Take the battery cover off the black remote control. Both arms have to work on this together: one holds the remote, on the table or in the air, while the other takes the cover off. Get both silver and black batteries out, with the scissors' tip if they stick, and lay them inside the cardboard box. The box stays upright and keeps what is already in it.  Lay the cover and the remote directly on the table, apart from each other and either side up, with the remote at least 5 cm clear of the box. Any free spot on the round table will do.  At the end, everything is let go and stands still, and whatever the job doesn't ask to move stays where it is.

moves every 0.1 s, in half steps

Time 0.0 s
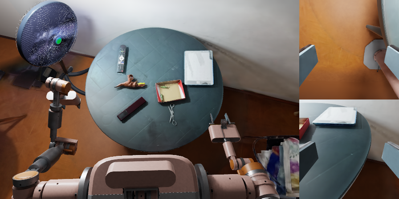C567 R594778341498536593600499503078e610754190 L384779353497600497600503502078e380758294

R488500502498494501500 L506500500498496501490
R478502504496488500500 L512494504498492501490
R474502505496484500500 L515494505497490499500
R475500507496484500500 L515494507499490498500
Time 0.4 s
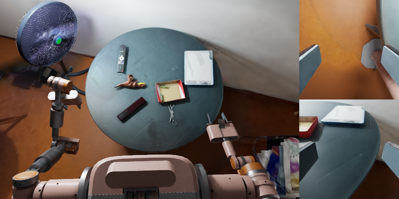C567 R589778341490538592599500511078e616754192 L386779352498600494600503509069e382758295

R475502507497486497500e539502524 L515494507499492498500
R487502505497492499500e516502513 L509494507
R487502505497492499500 L508494505500494500489
R481502505496488500500 L511494507498492501489
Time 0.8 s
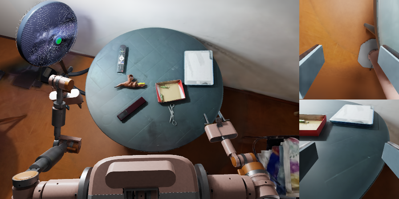C567 R584777342483540590598499519078e622754196 L388779352499600492599502514061e385757296

R474502505496484500500 L514494508497492499500
R475500507497484499500 L515494505497490499500
R475502507495486498500 L515494505500490500500
R489502504497492497500 L508496505e491496505
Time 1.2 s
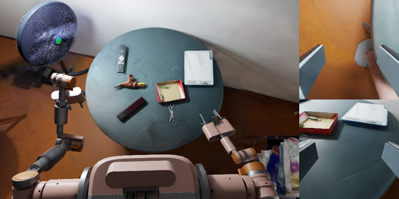C567 R578777343474542587596499529078e630754203 L391778352500599490598502522059e388756298

R487500505497492499500 L508496505499496498489e489494506
R479502506496488500500 L511494507497494499489
R475500507497484497500 L515494507497490499500
R477502507497484497500 L515494505499490498500
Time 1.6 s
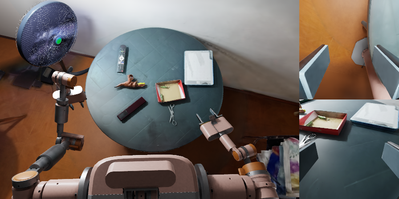C567 R573776343466544583592499538078e636754208 L393778352501599487596502527049e388756299

R477502507495486498500e519504533 L515494505499492498500
R487502505497492499500e503506518 L508494505e492494507
R488500507498492501500 L509494507500494500490e488494507
R481502507497488499500 L511494507498492501490
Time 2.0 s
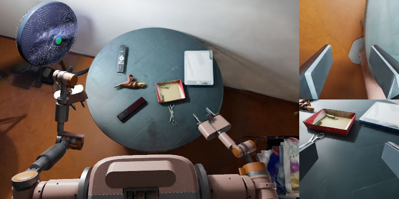C567 R568776344459545579589500546078e639754214 L395777352503599485594502533042e389755300

R477500507497486497500 L513494506497492499500
R475500507495484498500 L515494505499490498500
R475500507497484497500 L515494505499490498500
R489502506499492496500e501506521 L508496505e489494506
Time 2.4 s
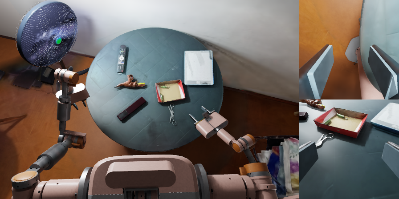C567 R563776345452547574583499555078e643755222 L398777352505598483592502540040e391754301

R489502506497492499500e499508520 L509496507499496498489e485494506
R479502506496488500500 L511494507499494498489
R475500507497486497500 L513494506499490498500
R475500507497486497500 L515494505499490498500
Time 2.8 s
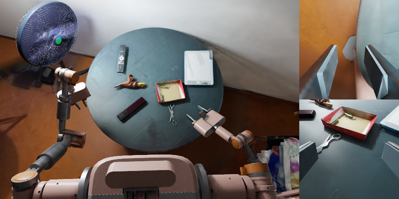C567 R557776346446549568578499563078e644756228 L400777353507598481589502545030e390753302

R478500508497486497500 L515494507499492498500
R489500506497492499500 L509496507e487494505
R488500507497492499500 L510496505499494498489e482494504
R479500508497488497500 L510494505499492498489
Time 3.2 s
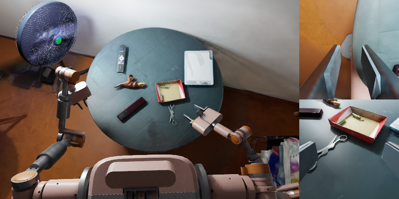C567 R553776346441551562573500569078e644757235 L402776352509597479586503550022e390753303

R476500509497486497500 L513494506499492498500
R476500509497486497500 L515494507499490498500
R477500507497486497500 L515494507499490498500
R487500505499492498500 L508496505e484496504
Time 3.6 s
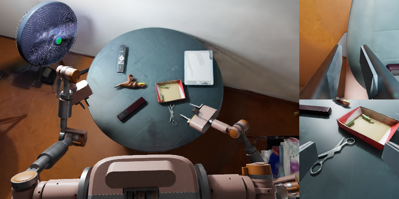C567 R548776347436553556565499576078e644758243 L405776353512597478583503556020e393752304

R488500507499492498500 L510496505501496497489e478496504
R481500507497488497500 L510494505499492498490
R476500509497486497500 L513494506499490498500
R475500507497484497500 L515494507499492496500
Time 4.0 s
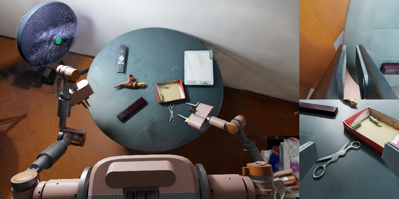C567 R543776348432555549558499582078e642759250 L407775353515596477579503561010e391752304

R475500507497486497500 L515494507499492496500e493496505
R488498507499492498500e485508523 L509494507501494497500e482496504
R487500505499492498500 L507496506502496499489
R479502506497488497500 L512496504499492498489
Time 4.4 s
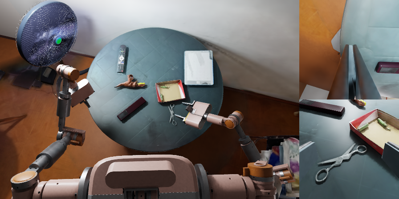C567 R538776348430557542551499586078e639761256 L409775353517596476575503566000e390751304

R476500509497486497500 L515494505499490496500
R476500509499486496500 L515494507500490496500e494496502
R476500509499486496500 L515494507501490497500e488498502
R487498505497492499500 L507496506
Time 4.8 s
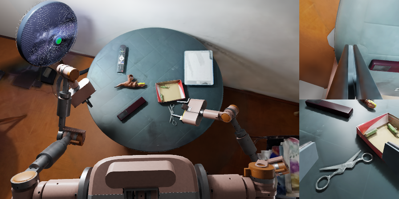C567 R533776349427559535542499591078e636761265 L412775353521595476570503571000e391751305

R487498505497492497500 L508496505501496497500
R481502505499486496500 L513494506499492496500
R476500509499484496500 L515494505499490496500
R476502509499486496500 L515494505501490497500e490498502
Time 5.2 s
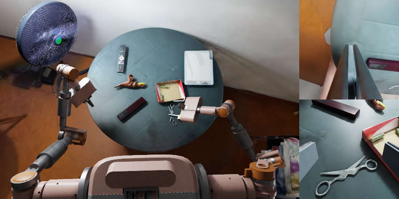C567 R528777350426561527533499594078e633761271 L415774353524594476565503576000e392751305

R475500507499486496500 L515494505501490497500e484498502
R487500505497492499500 L508496505
R486500507499492498500 L508496505501496497500
R479502506499488496500 L513496506499492496500
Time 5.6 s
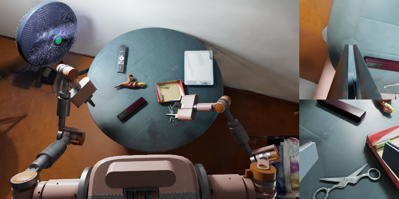C567 R523777351425563520525499597078e629761278 L417774353527593476561503579000e390751305

R475500507499486496500 L515494505499490496500
R475500507499486496500 L517494506500490496500e489500500
R475500507499486496500 L515494507501490497500e485500499
R487500505499492496500 L506496504
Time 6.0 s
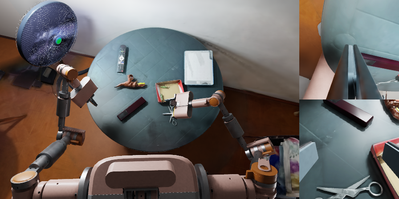C567 R518777352425565513515499599078e624760285 L420773354530592477555503583000e390751305

R487500505499492498500 L508496505501496497500
R481504507499486496500 L513496506500492496500
R477504507499486496500 L515494505500490496500
R475502507499486496500 L517494504500490496500e490500497
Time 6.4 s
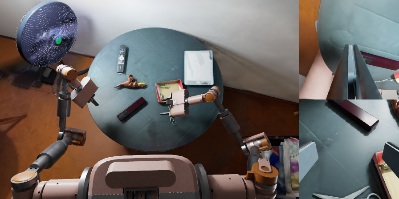C567 R513778352425566505506499600078e620759291 L422773354534591477550503587000e391751304

R475502507499486496500 L517494506500490496500e485500499
R486500507499492498500 L508496505
R487500505499492498500 L508496505502496499500
R481502505499488496500 L513496506501492497500
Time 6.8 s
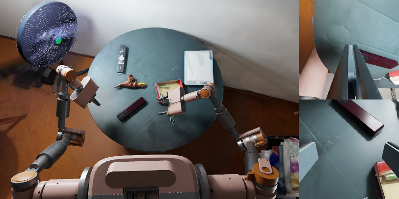C567 R509779353427568499498499600078e615757297 L424773354537591478545503589000e390752304

R475502507499486496500 L515494505500490496500
R475504507499486496500 L515494505502490495500e488502496
R475504507499486496500 L515494505502490495500e482502496
R487500505499490498500 L506496504
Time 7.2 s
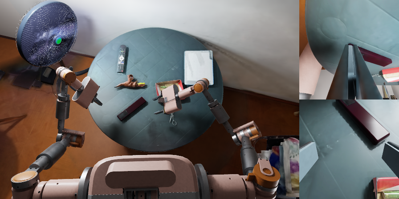C567 R503780354429570492488499599078e609754303 L427772354541589481539502592000e390753302

R487500505499490498500 L508496505501496497500
R481504507500488496500 L513494506501492497500
R475504507500488496500 L515494505501490497500
R475504507500486496500 L517494506500490496500e488502496
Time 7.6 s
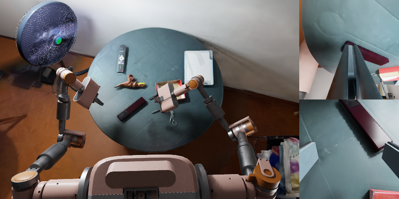C567 R498781355431571486479499598078e603752308 L429772354544588482533503594000e390753302

R477504507499486496500 L515494507500490496500e483502496
R487502505499492498500 L506496504
R485502506499492498500 L508496505503494497500
R479504506500488496500e457488516 L515494505503492497500
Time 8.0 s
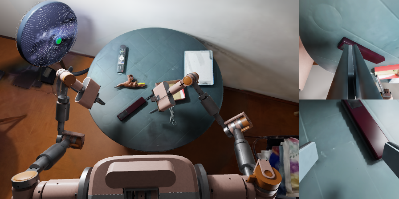C567 R494782355434573481470499595078e597749312 L431771355546587485528502596000e389754301

R477504507500486496500e451486518 L515494505501490497500e492504495
R474504505499486498500 L515494505500490496500e487504494
R475504507499486496500 L513496506502492495500
R485504506499492496500 L510496505503494497500
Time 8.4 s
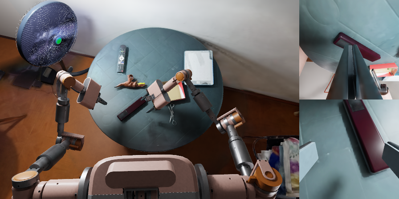C567 R489783356438575475461499592078e588746316 L434771355549586487521502598000e388755299

R485502506499492498500 L510494505501494497500
R481506505501488497500 L513494506501492497500e490502495
R479506506500488496500 L515494505503492497500e487504494
R481504505501488497500e455482510 L510496505503492497500
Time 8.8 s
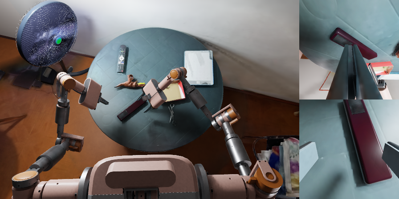C567 R484785357442576470453499588078e581742319 L436771355552585490515502599000e388756298

R483504506499490498500e458484507 L510494505503492497500
R482502504499492498500 L510494505503494497500
R489502504499494498500 L508496505e487500499
R491502504499494498500 L508496505501496497500e483498500
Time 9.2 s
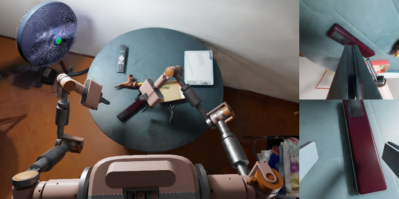C567 R481786358445577467448499585078e574739320 L438770355554584493510502599000e387757297

R491502504499494498500 L506494504502496499500
R491502504499494498500 L506494504504496499500
R493502505499494498500 L508496505503496497500
R495502504499494498500 L508496505
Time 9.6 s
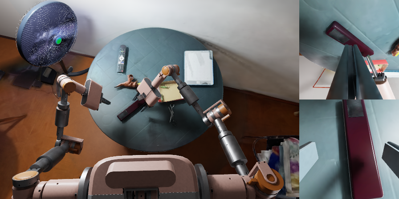C567 R479787358448578465444499583078e570736321 L439770355555583494508502600000e386758296

R494500502 L506496504502496499500e487498499
R494500502500496500500 L504494505e483498500
R495500504 L503496503502498499500
R497500503499498498500 L504496505
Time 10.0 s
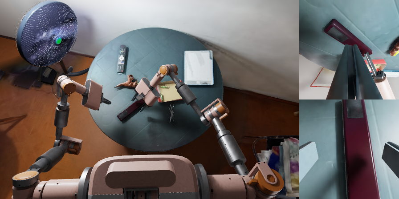C567 R477788358449578464441499581078e567734322 L440770355555583495505502600000e385758295

R497500503e480494499 L504496505504498499500
R497500503499498498500e480494497 L504494505
R496498501498498501500 L504494505502498499500
R498500501498498501500 L504496505e487498500
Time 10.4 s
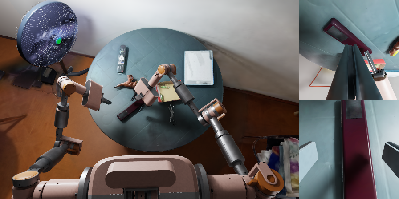C567 R476789359450579463440499580078e563733321 L441770355556583496503502600000e385758295

R499498503500498500500 L504496505e485498499
R499498503 L503496503502498499500
R499498503499498498500 L504494505
R499500503 L504494505
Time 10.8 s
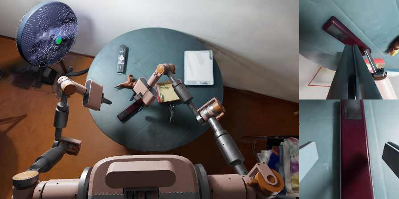C567 R475788359451579463438499579078e561731322 L441770355556583497502502600000e384758295

R499500503500498500500 L504496505504498499500
R501500502 L504496505
R499498503498498501500 L504496505
R499498503497496499500 L504494505502498499500
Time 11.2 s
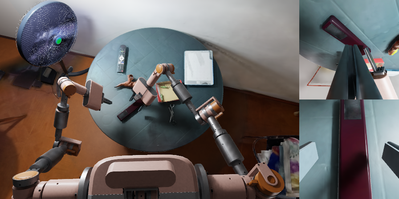C567 R474789359452579462437499577078e560730322 L441770356557582498501502600000e384758294

L501496504e489498500
L501496504e487496500
L501496504
L502496506
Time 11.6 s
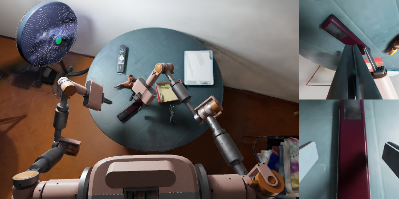C567 R474789359453579461436500577078e558729322 L442770356557582498501501600000e383758294

L501498502
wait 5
R490518495505500496500e494504496
R474550488513498484500e475500490
R474556488516496481500e469496490
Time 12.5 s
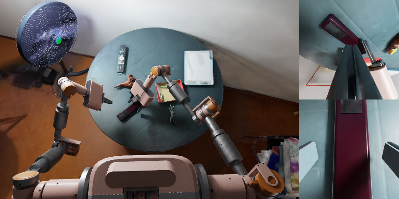C567 R471795358458584465436500576078e556728322 L442770356557582499501501600000e383758294

R486530492509496490500e483498494
R497508497
hold
hold
hold
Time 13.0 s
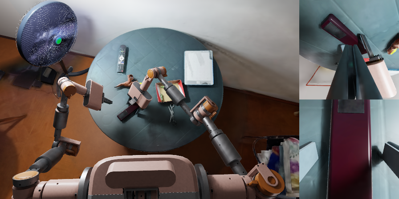C567 R470797357461586467435499576078e554728321 L442770356557582499501501600000e383758294

R500500500500500500460
R500500500500500500460
R500500500500500500460
R500500500500500500460
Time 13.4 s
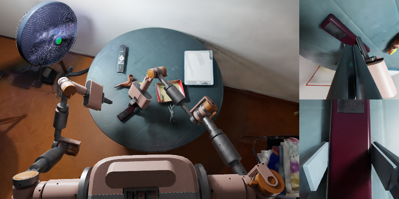C567 R470797357461586467435499576047e554728321 L442770356557582499501501600000e383758294

R500500500500500500460
R500500500500500500460
R500490500500512500490
R500480500500522500490
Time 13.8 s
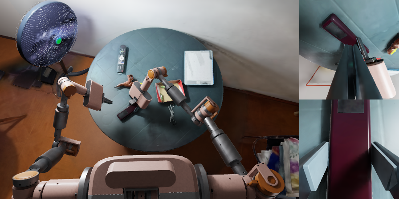C567 R470796357460586469440500580046e557730321 L442770356557582499501501600000e383758294

R501468502501524502490
R501460502501524502490
R501456502503524501490
R500452500502524499490
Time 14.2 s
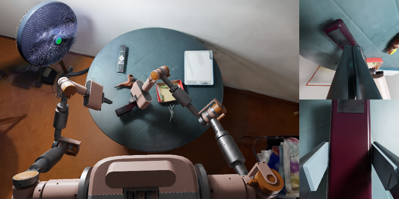C567 R470788357454586478457500590046e565735321 L442770356557582499501501600000e383758294

R500472500501512502490
R500492500e498508494
hold
hold
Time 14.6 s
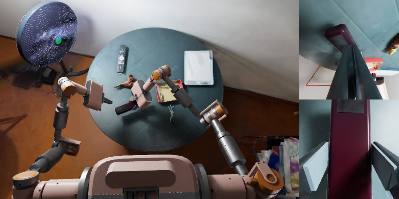C567 R470785358453586480460500592046e567737320 L442770356557582499501501600000e383758294

hold
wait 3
R498510501501506497490e500508494
R496534500501522497490e505534474
R495556498499540498490e512562453
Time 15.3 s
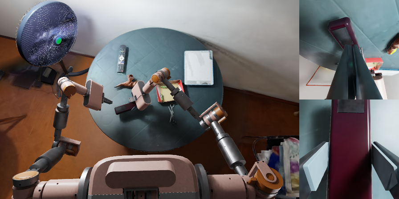C567 R469790358452587486471500596046e567741317 L442770356557582499501501600000e383758294

R497562497500548500490e515574437
R504552500501546502490e515568439
R504532499501530504490e513546455
R502514499501512502490e506520481
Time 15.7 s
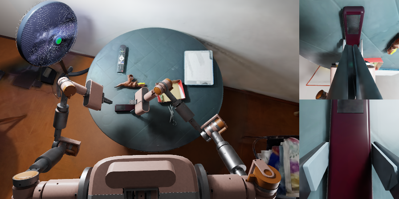C567 R469797358448585500497499600047e569751307 L442770356557582499501501600000e383758294

R502504499
R502504499
R502504499
R502504499
R502504499
R503504501
R503504501
R502506499
R502504499 L521524505499500498500e512508491
R502504499 L571582512499498498500e539524473
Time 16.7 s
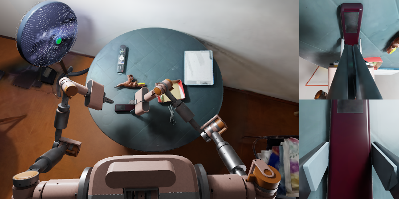C567 R469797358447585500498499600046e569752307 L446773358558582500500500600000e385759293

R502504499 L605626508e559534459
R502504499 L588608497e551528464
R502504499 L540550493e525512482
R503504501 L509512496
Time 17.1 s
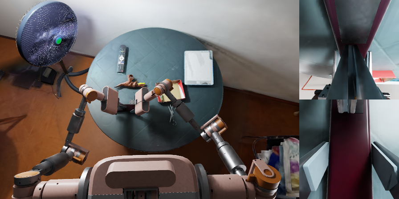C567 R469797358447585500498499600046e569752307 L459791357557582499500502600000e393764287

R503504501
R502504499
R502506499
R502504499
R504504499
R502504499
R502504499
R502504499
R503504501 L497504503
R502504499 L491508505500502500500
R502504499 L491514504
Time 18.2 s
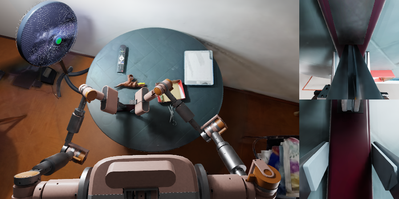C567 R469797358447585500498499600046e569752307 L459791358558582499501501600000e392764288

R503506501 L494520502e468496501
R502504499 L485512501e460496502
R504504499 L471504498
R502504499 L470502499
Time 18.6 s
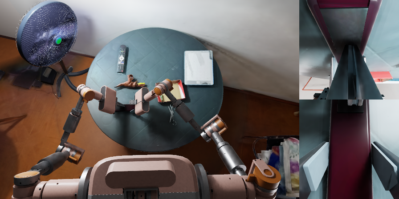C567 R469797358447585500498499600046e569752307 L456792359558581500501500600000e386763288

R502504499 L470502500
R502504499 L475500501
R502504499 L477500500
R502504499 L478502500
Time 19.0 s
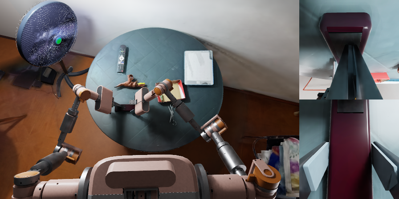C567 R469797358447585500498499600046e569752307 L451792359558581500501500600000e383763287

R503504501 L485492499500500500514
R502504499 L489484500500500500509
R502504499 L475476501500500500534
R502504499 L456470502500500500533
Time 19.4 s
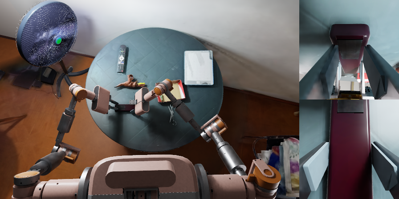C567 R469797358447585500498499600046e569752307 L446790358558582498501501600035e381762288

R502504499 L469480503501500502515
R503504501 L490494502
R502506499
R504506499
R503504501
R502504499
R502504499
R503504501
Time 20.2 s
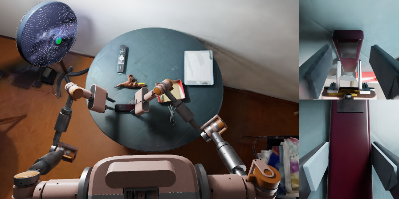C567 R469797358447585500498499600046e569752307 L443788359557582499501501600042e379762288

R502504499 L512502498499498498477
R502504499 L523504498499498498477
R504504499 L528504496500500500492
R504504499 L530504495
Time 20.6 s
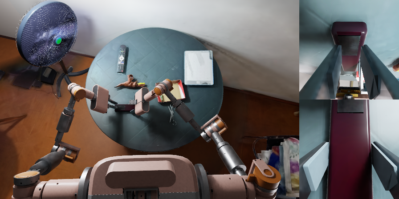C567 R469797358447585500498499600046e569752306 L447788358557582499500501600020e381762288

R502504499 L525502497
R502504499 L525502499500500500479
R502504499 L528502500500500500480
R503504501 L530502500
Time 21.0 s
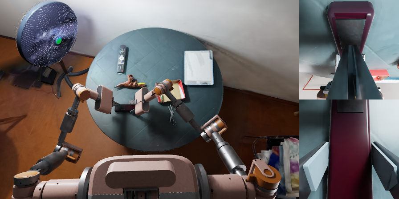C567 R469797358447585500498499600046e569752306 L452788358557582499500501600000e385762288

R502504499 L521502499
R502506499 L521504499
R504506499 L524508502
R504504500 L522508500e495496504
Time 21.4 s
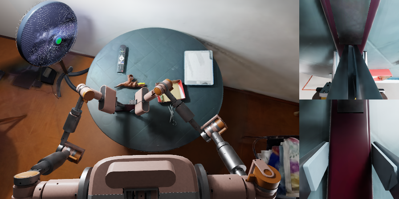C567 R469797358447585500498499600046e569752306 L457789358558582499500501600000e387763289

R502504499 L511512500e485498501
R502504499 L502516499
R503504501 L497520499
R502504499 L496522500
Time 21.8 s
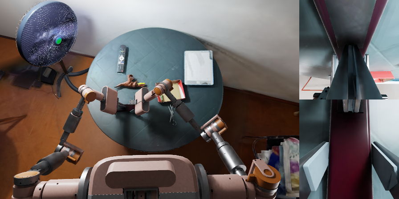C567 R469797358447585500498499600046e569752306 L458792358558581499500500600000e385763288

R502504499 L485514499
R502504499 L475506501
R504504499 L468506501
R502504499 L466506500
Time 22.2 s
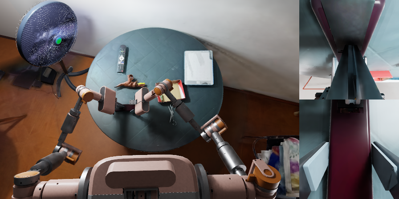C567 R469797358447585500499499600046e569752306 L455792358559580500501499600000e383763288

R502504499 L470506499
R502504499 L472506500
R502504499 L474506499
R504504500 L480496499499498503514
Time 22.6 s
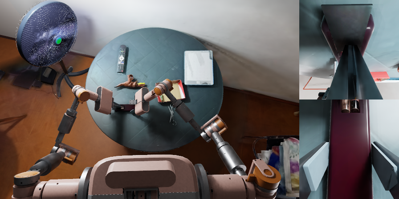C567 R469797358447585500499499600046e569752306 L451792358559581500500500600004e380763287

R504504500 L487486499499498503509
R502504499 L470478499500500500535
R502504499 L453470500500500500533
R502504499 L468482501500500500515
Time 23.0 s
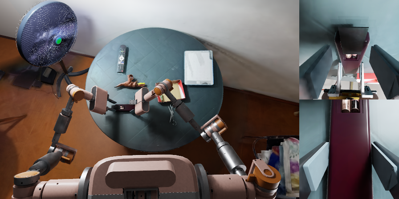C567 R469797358447585500499499600046e569752306 L443790357558582499499501600043e377762287

R502504499 L492494501
R502504499
R504504499
R504506499
R502504499
R503504501
R502504499
R502504499 L500512500
R504504499 L501522502
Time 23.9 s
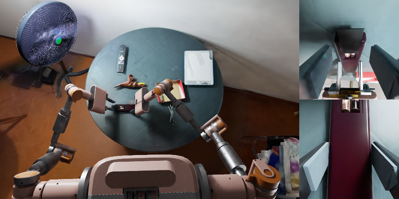C567 R469797358447585500499499600046e569752306 L443790358558581500500501600043e376762287

R504504499 L501524502
R502504499 L500522500
R502504499 L500518500
R502504499 L500510500501500502476
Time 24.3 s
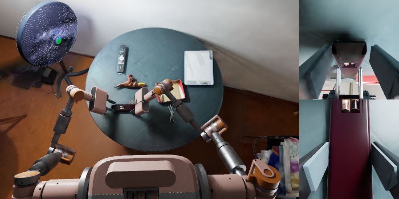C567 R469797358447585500499499600046e569752306 L443794358558582500500501600035e376762286

R502504499 L499504498501500502476
R504504499 L500500500500500500492
R504506499 L500500500500500500492
R502504499 L500500500500500500492
R502504499 L498494501
R504504499 L496486500
R504504499 L504474477
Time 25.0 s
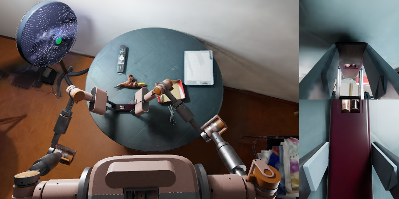C567 R469797358447585500499499600046e569752306 L443792357557582500499501600026e376762285

R502504499 L512468453
R502504499 L508480469
R504504499 L503496490
R502504499
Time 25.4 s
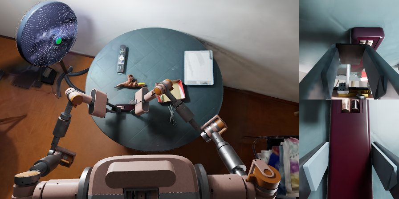C567 R469797358447585500499499600046e569752306 L444788352558582500500500600026e375763284

R502504499
R504504499
R502504499
R502504499
R502504499
R502504499 L503498503e493496505
R504504499 L512492508504502500490e473486512
R504504499 L519490512511504502490e448472521
R502504499 L527492509512504504490e428458529
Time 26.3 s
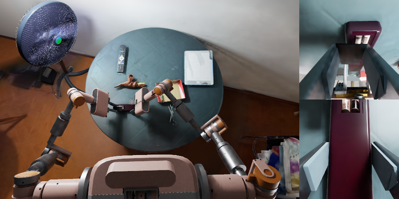C567 R469797358447585500499499600046e569752306 L447788354557582503501496600026e368759286

R502504499 L528498496510506503490e415444534
R502504499 L523508481507506502490e405432531
R502504499 L510522464500504500490e404424528
R502504499 L497534452496502501490e408420522
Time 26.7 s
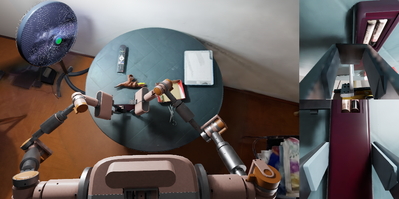C567 R469797358447585500499499600046e569752306 L452790349557582504503494600026e350746292

R502504499 L484540446492498501490e419424513
R502504499 L476538447489498500490e433432508
R502504499 L473530457490496502490e450446504
R502504499 L479520474493496503490e470466500
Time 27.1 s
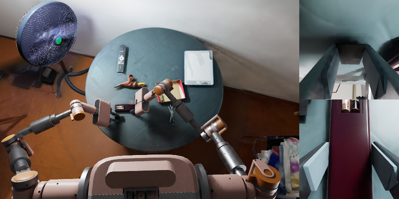C567 R469797358447585500499499600046e569752306 L448797340557582500500500600026e338734294

R503504501 L491508488e489486500
R504504500
R502504499
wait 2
R503504501
R502504499
R504504499
R502502499
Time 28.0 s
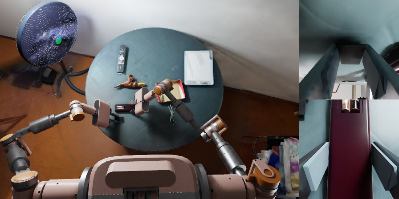C567 R469797358447585500499499600046e569752306 L448797340557582500499501600026e337732294

R502504499 L500500500500500500514
R504504499 L500500500500500500513
hold
hold
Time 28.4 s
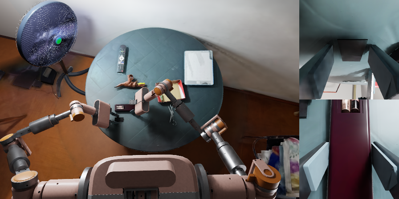C567 R469797358447585500499499600046e569752306 L448797339557582499500501600039e337732294

R502504499
R502504499
L501492504
R502504499 L505484507
L515474522502500499493e526526501
R502504499 L522466537502500499493e541536508
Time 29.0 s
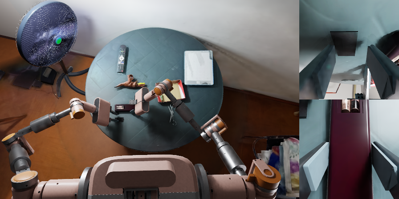C567 R469797358447585500499499600046e569752306 L449793342557582500500500600035e340734296

R502504499 L536454557
R502504499 L546448570
R502504499 L550444577e578510554
R502502499 L550444577e585510549
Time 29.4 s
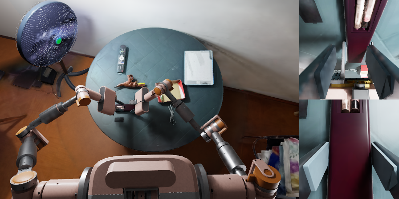C567 R469797358447585500499499600046e569752306 L458783356557582500500500600033e351736304

R504504500 L534466545
R502504499 L513488512
hold
R502504499
R504504499
R503504501
R502504499
hold
L497510499e499502498
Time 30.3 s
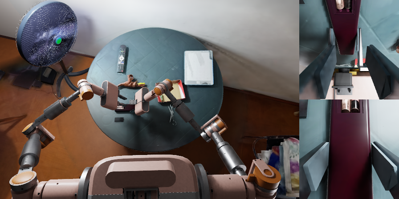C567 R469797358447585500499499600046e569752306 L461780360558582500500500600033e357736308

L492528501e496510491
L491532499e498512490
L496518500e500506494
hold
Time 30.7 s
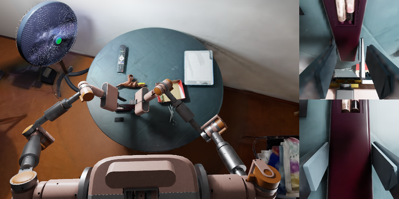C567 R469797358447585500499499600046e569752306 L460784359557582500500500600033e357738306

hold
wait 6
L503508507
L505518513
R503504501 L506522517
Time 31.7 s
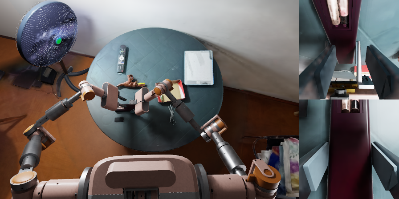C567 R469797358447585500499499600046e569752306 L460787362557582500500500600033e358738306

L506522517498498501500e526522495
R502504499 L506522515e526524495
R502504499 L505520509
R502504499 L501520502
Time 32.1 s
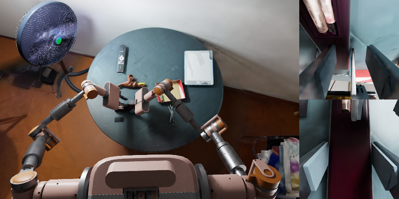C567 R469797358447585500499499600046e569752307 L461791364557582500499501600033e362741306

R502504499 L496520500
R503502501 L491518499
R502502499 L486512503
R502504499 L483508506501500504500e500506496
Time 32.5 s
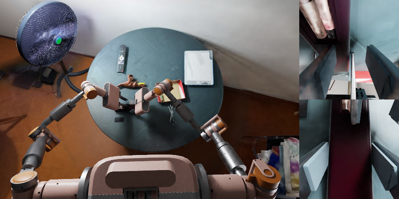C567 R469797358447585500499499600046e569752307 L461792364558581500499501600033e362742305

R502504499 L479508506502500516500
R502504499 L474508503502500527500
R504504499 L483504500500502534500
R504504499 L490500502500502539500
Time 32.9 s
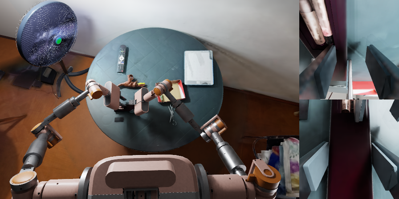C567 R468797358447585500499499600046e569752306 L458793365543591500497501600033e367740310

R504504500 L492500501502502540500e571498529
R506504500 L494498500502504540500e583508522
R506504500 L497494499499502526500
R506504500 L496488500500502511500
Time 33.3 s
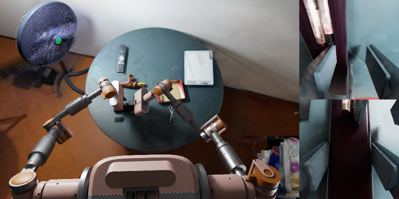C567 R467797357447585500498499600046e569752306 L458793364522597500498501600033e379739314

R507504502 L493490498500502506500e529520491
R507504502 L492490501500500506500e537526486
R506504500 L496490501
R506504500 L496492500
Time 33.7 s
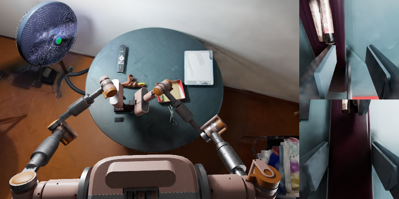C567 R468797357447585500498499600046e569752306 L458790365520598501498500600033e384742313

R505504502 L506494500500502500500
R505504502 L519496499499502496500e528518489
R507504502 L519498499e527520488
R504504500 L517498487499498481500
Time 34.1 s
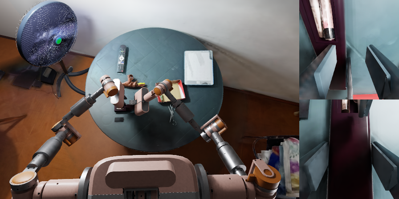C567 R468797358447585500498499600046e569752306 L460790365523597500499500600033e386744312

R504504500 L515494477501500468500
R504504500 L506498483500498478500
R504504500 L502504493500498477500
R503502501 L504508499500500466500
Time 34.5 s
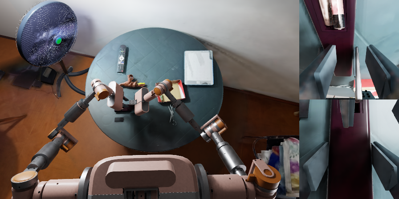C567 R468797358447585500499499600046e569752306 L462789362542591500500500600033e380750304

R504504500 L497516499498498467500
R504504500 L495520498499498468500
R503502501 L491518499499498481500
R504504500 L487518499
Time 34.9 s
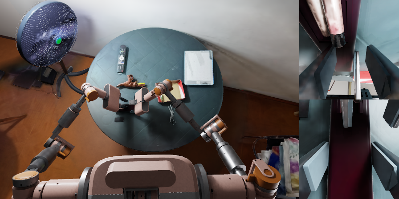C567 R468797358447585500499499600046e569752306 L461792362558581501499500600033e374755296

R504504500 L486514497499500503500
R503504501 L482510496
R504504500 L477508500500500517500
R504504500 L472510500500500528500
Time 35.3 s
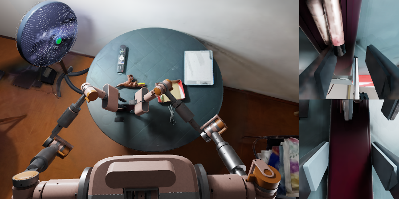C567 R468797358447585500499499600046e569752306 L459793362553585501497500600033e374754298

R503504501 L485502499499502532500
R504504500 L489502498500504539500
R504502500 L492500501500504540500
R504504500 L494498500500502540500
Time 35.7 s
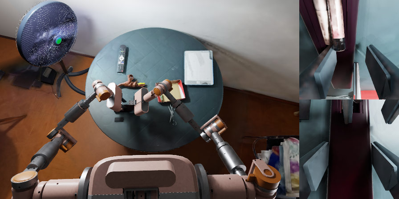C567 R467797357447585500498499600046e569752306 L458794361530595500498501600033e381749306

R507504502 L494494500502502527500
R507504502 L494488500500504513500
R507504502 L492488501500502506500e520502501
R505504502 L492490501500500506500e521506499
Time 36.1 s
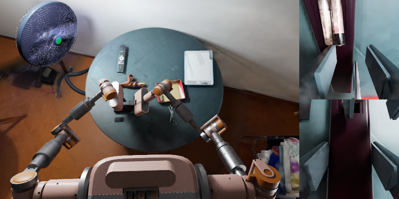C567 R468797357447585500498499600046e569752306 L458791362521598500499500600033e386747309

R505504502 L494490502
R507504502 L496492500
R507504502 L502494499
R507504502 L508498499499500498500
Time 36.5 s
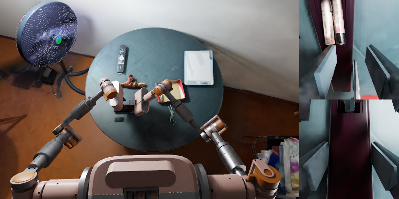C567 R468797357447585500498499600046e569752306 L458790362519598500499500600033e387746310

R505504502 L511500500
R504504500 L511498500500500496500
R504504500 L510498498
R503504501 L506498500e513506495
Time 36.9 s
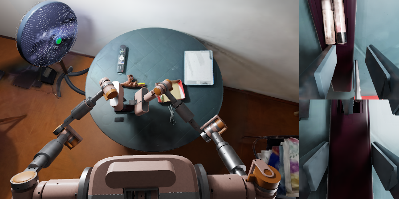C567 R468797358447585500498499600046e569752306 L459790362520598500498500600033e388747309

R504504500 L501486487e511508494
R505504502 L502472471
R503504503 L504480482
R504504500 L502494495
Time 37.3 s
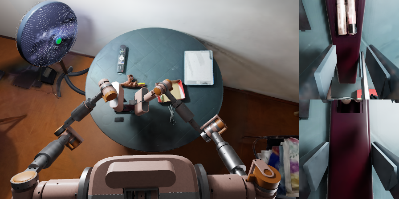C567 R468797358447585500498499600046e569752306 L459786359521598501499500600033e388748308

R504504500
R504504500
R503504501
R503504501
R504504500
R504504500
R503502501 L497508497499502485500
R503504501 L492516495500504472500
R505504502 L486520497499502468500
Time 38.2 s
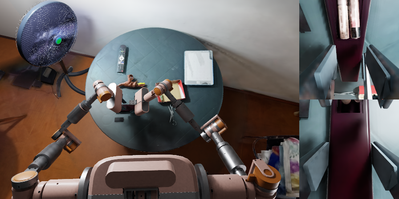C567 R468797358447585500499499600046e569752307 L459789358533594499501500600033e384752303

R505504502 L487520499499500468500
R503504501e513494512 L487518500499498468500
R503504501e514492514 L485518499499498468500
R505504502 L487514500498498471500
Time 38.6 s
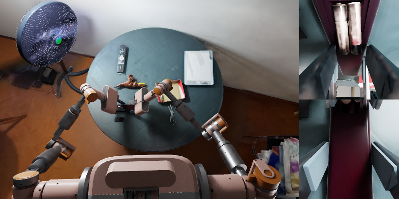C567 R468797358447585500499499600046e571751308 L457792358554584499502500600033e376758294

R504504500 L489512500499498475500
R504504500 L494508500499498485480
R503504501 L496504500499498496480
R503504501 L498502501500500500492
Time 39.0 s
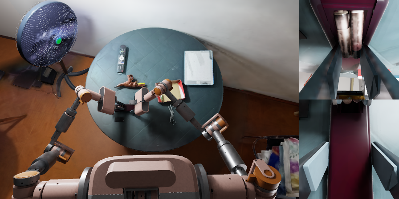C567 R468797358447585500499500600046e571751308 L456792358562578499501500600020e374760289

R503502501 L500502500500500500493
R503502501 L498500501501500502493
R503504501 L500490500
R502502499 L503478501
R502502499 L503482501
R503500501500500500521e510494509 L503480501
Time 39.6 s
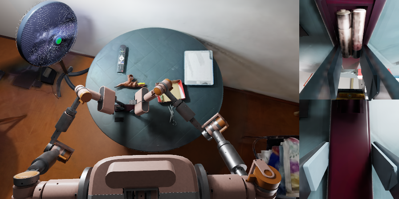C567 R468797358447585500499499600050e571751308 L456791358561579499500501600020e374759290

R503496501500500500521e513492512 L503474503500500500504
R504494500500500500513 L503470503
R501496497 L503482501
R512474493500512500508 L518476515504500499500
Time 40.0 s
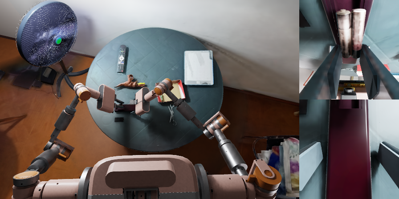C567 R470797358448586501501500600069e574751309 L457786359561579499500501600020e375757293

R523450487500524500508 L534462523
R534438455503528501500 L557446543510502498500
R544434428503530501500 L574436556516504496500
R542434414503528501500e541526474 L586434547516504496500
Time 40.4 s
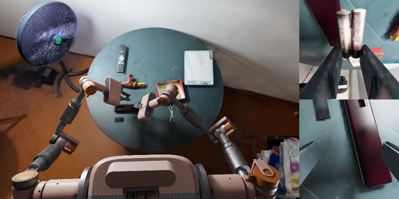C567 R478785347450586512524501597074e581755305 L469775367563578505502493600020e383753302

R537434411503528501500e526520479 L594432533516504498500
R535432412503528501500 L596432528516504498500e544460550
R535432412503530501500 L598434527516504496500e538454550
R519458448503516501500 L555462516510504498500
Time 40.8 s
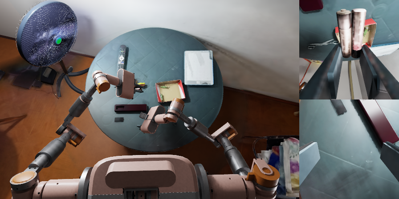C567 R486772330454586523544500590074e583759301 L488762373565575512504482598020e392746310

R500486483 L516488503
hold
hold
hold
L513506501e505496502
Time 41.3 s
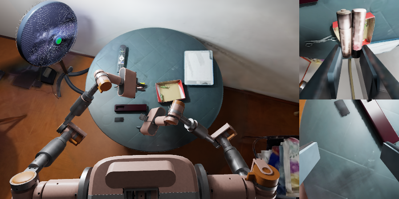C567 R486771329453585523544500590074e583759300 L489761374565575512504481598020e393744312

L550524503499502498500e518492508
L589548505497504497500e535484515
L619568505499504496500e550476520
L628584505e559472521
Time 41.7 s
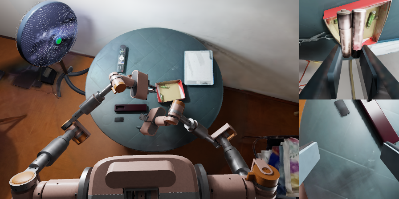C567 R486771329453585523544500590074e583759300 L508773375567574510505482598020e400741315

L620592506504502500500e565468519
L603590513510502503500e562468517
L577580518511500502500e556470513
L551562517511498502500e542476510
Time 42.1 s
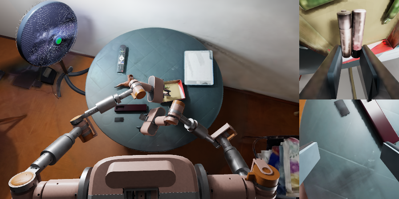C567 R486771329453585523544500590074e583759300 L528790378566573515505476597020e412735318

L528538511508500504500e527484505
L510514505e513492501
hold
hold
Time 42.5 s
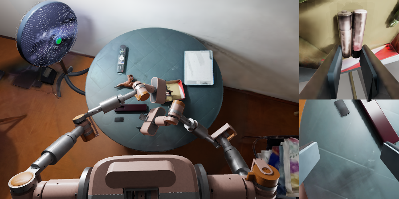C567 R486771329453585523544500590074e583759300 L530793379565574516506473596020e415734318

hold
hold
L500500500500500500514
L500500500500500500511
hold
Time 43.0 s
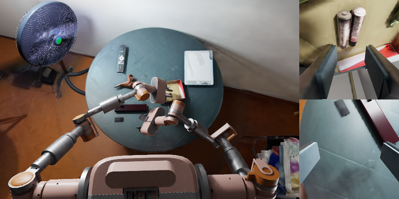C567 R486771329453585523544500590074e583759300 L530793379565574516506473596031e415734318

hold
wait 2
L490490497
L482480496
L478456493e479520491
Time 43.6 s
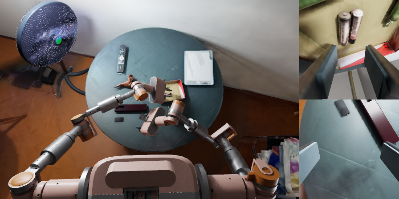C567 R486771329453585523544500590074e583759300 L528790379565574516506473596031e412734319

L476436494e483520489
L462434489
L445442480
L462468489
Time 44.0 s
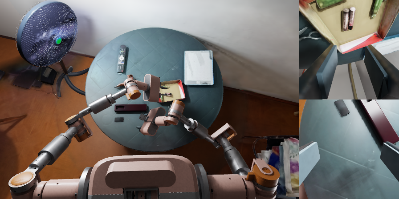C567 R486771329453585523544500590074e583759300 L520777376565574517506473596031e405737318

L487492499e493510492
Le505510492
hold
hold
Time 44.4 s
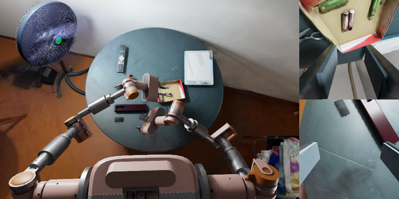C567 R486771329453585523544500590074e583759300 L519777376565574517506473596031e404738317

hold
hold
hold
hold
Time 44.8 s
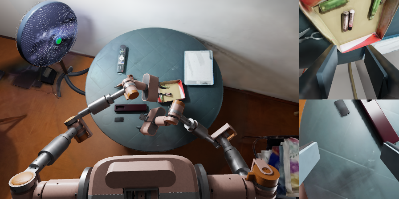C567 R486771329453585523544500590074e583759300 L519777376565574517506473596031e404738317

hold
hold
hold
hold
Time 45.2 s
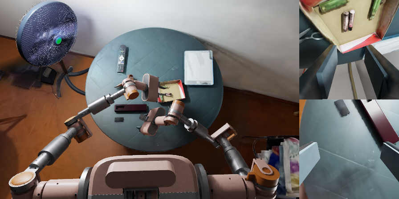C567 R486771329453585523544500590074e583759300 L519777376565574517506473596031e404738317

hold
hold
hold
hold
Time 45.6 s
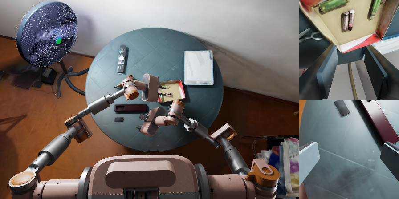C567 R486771329453585523544500590074e583759300 L519777376565574517506473596031e404738317

done
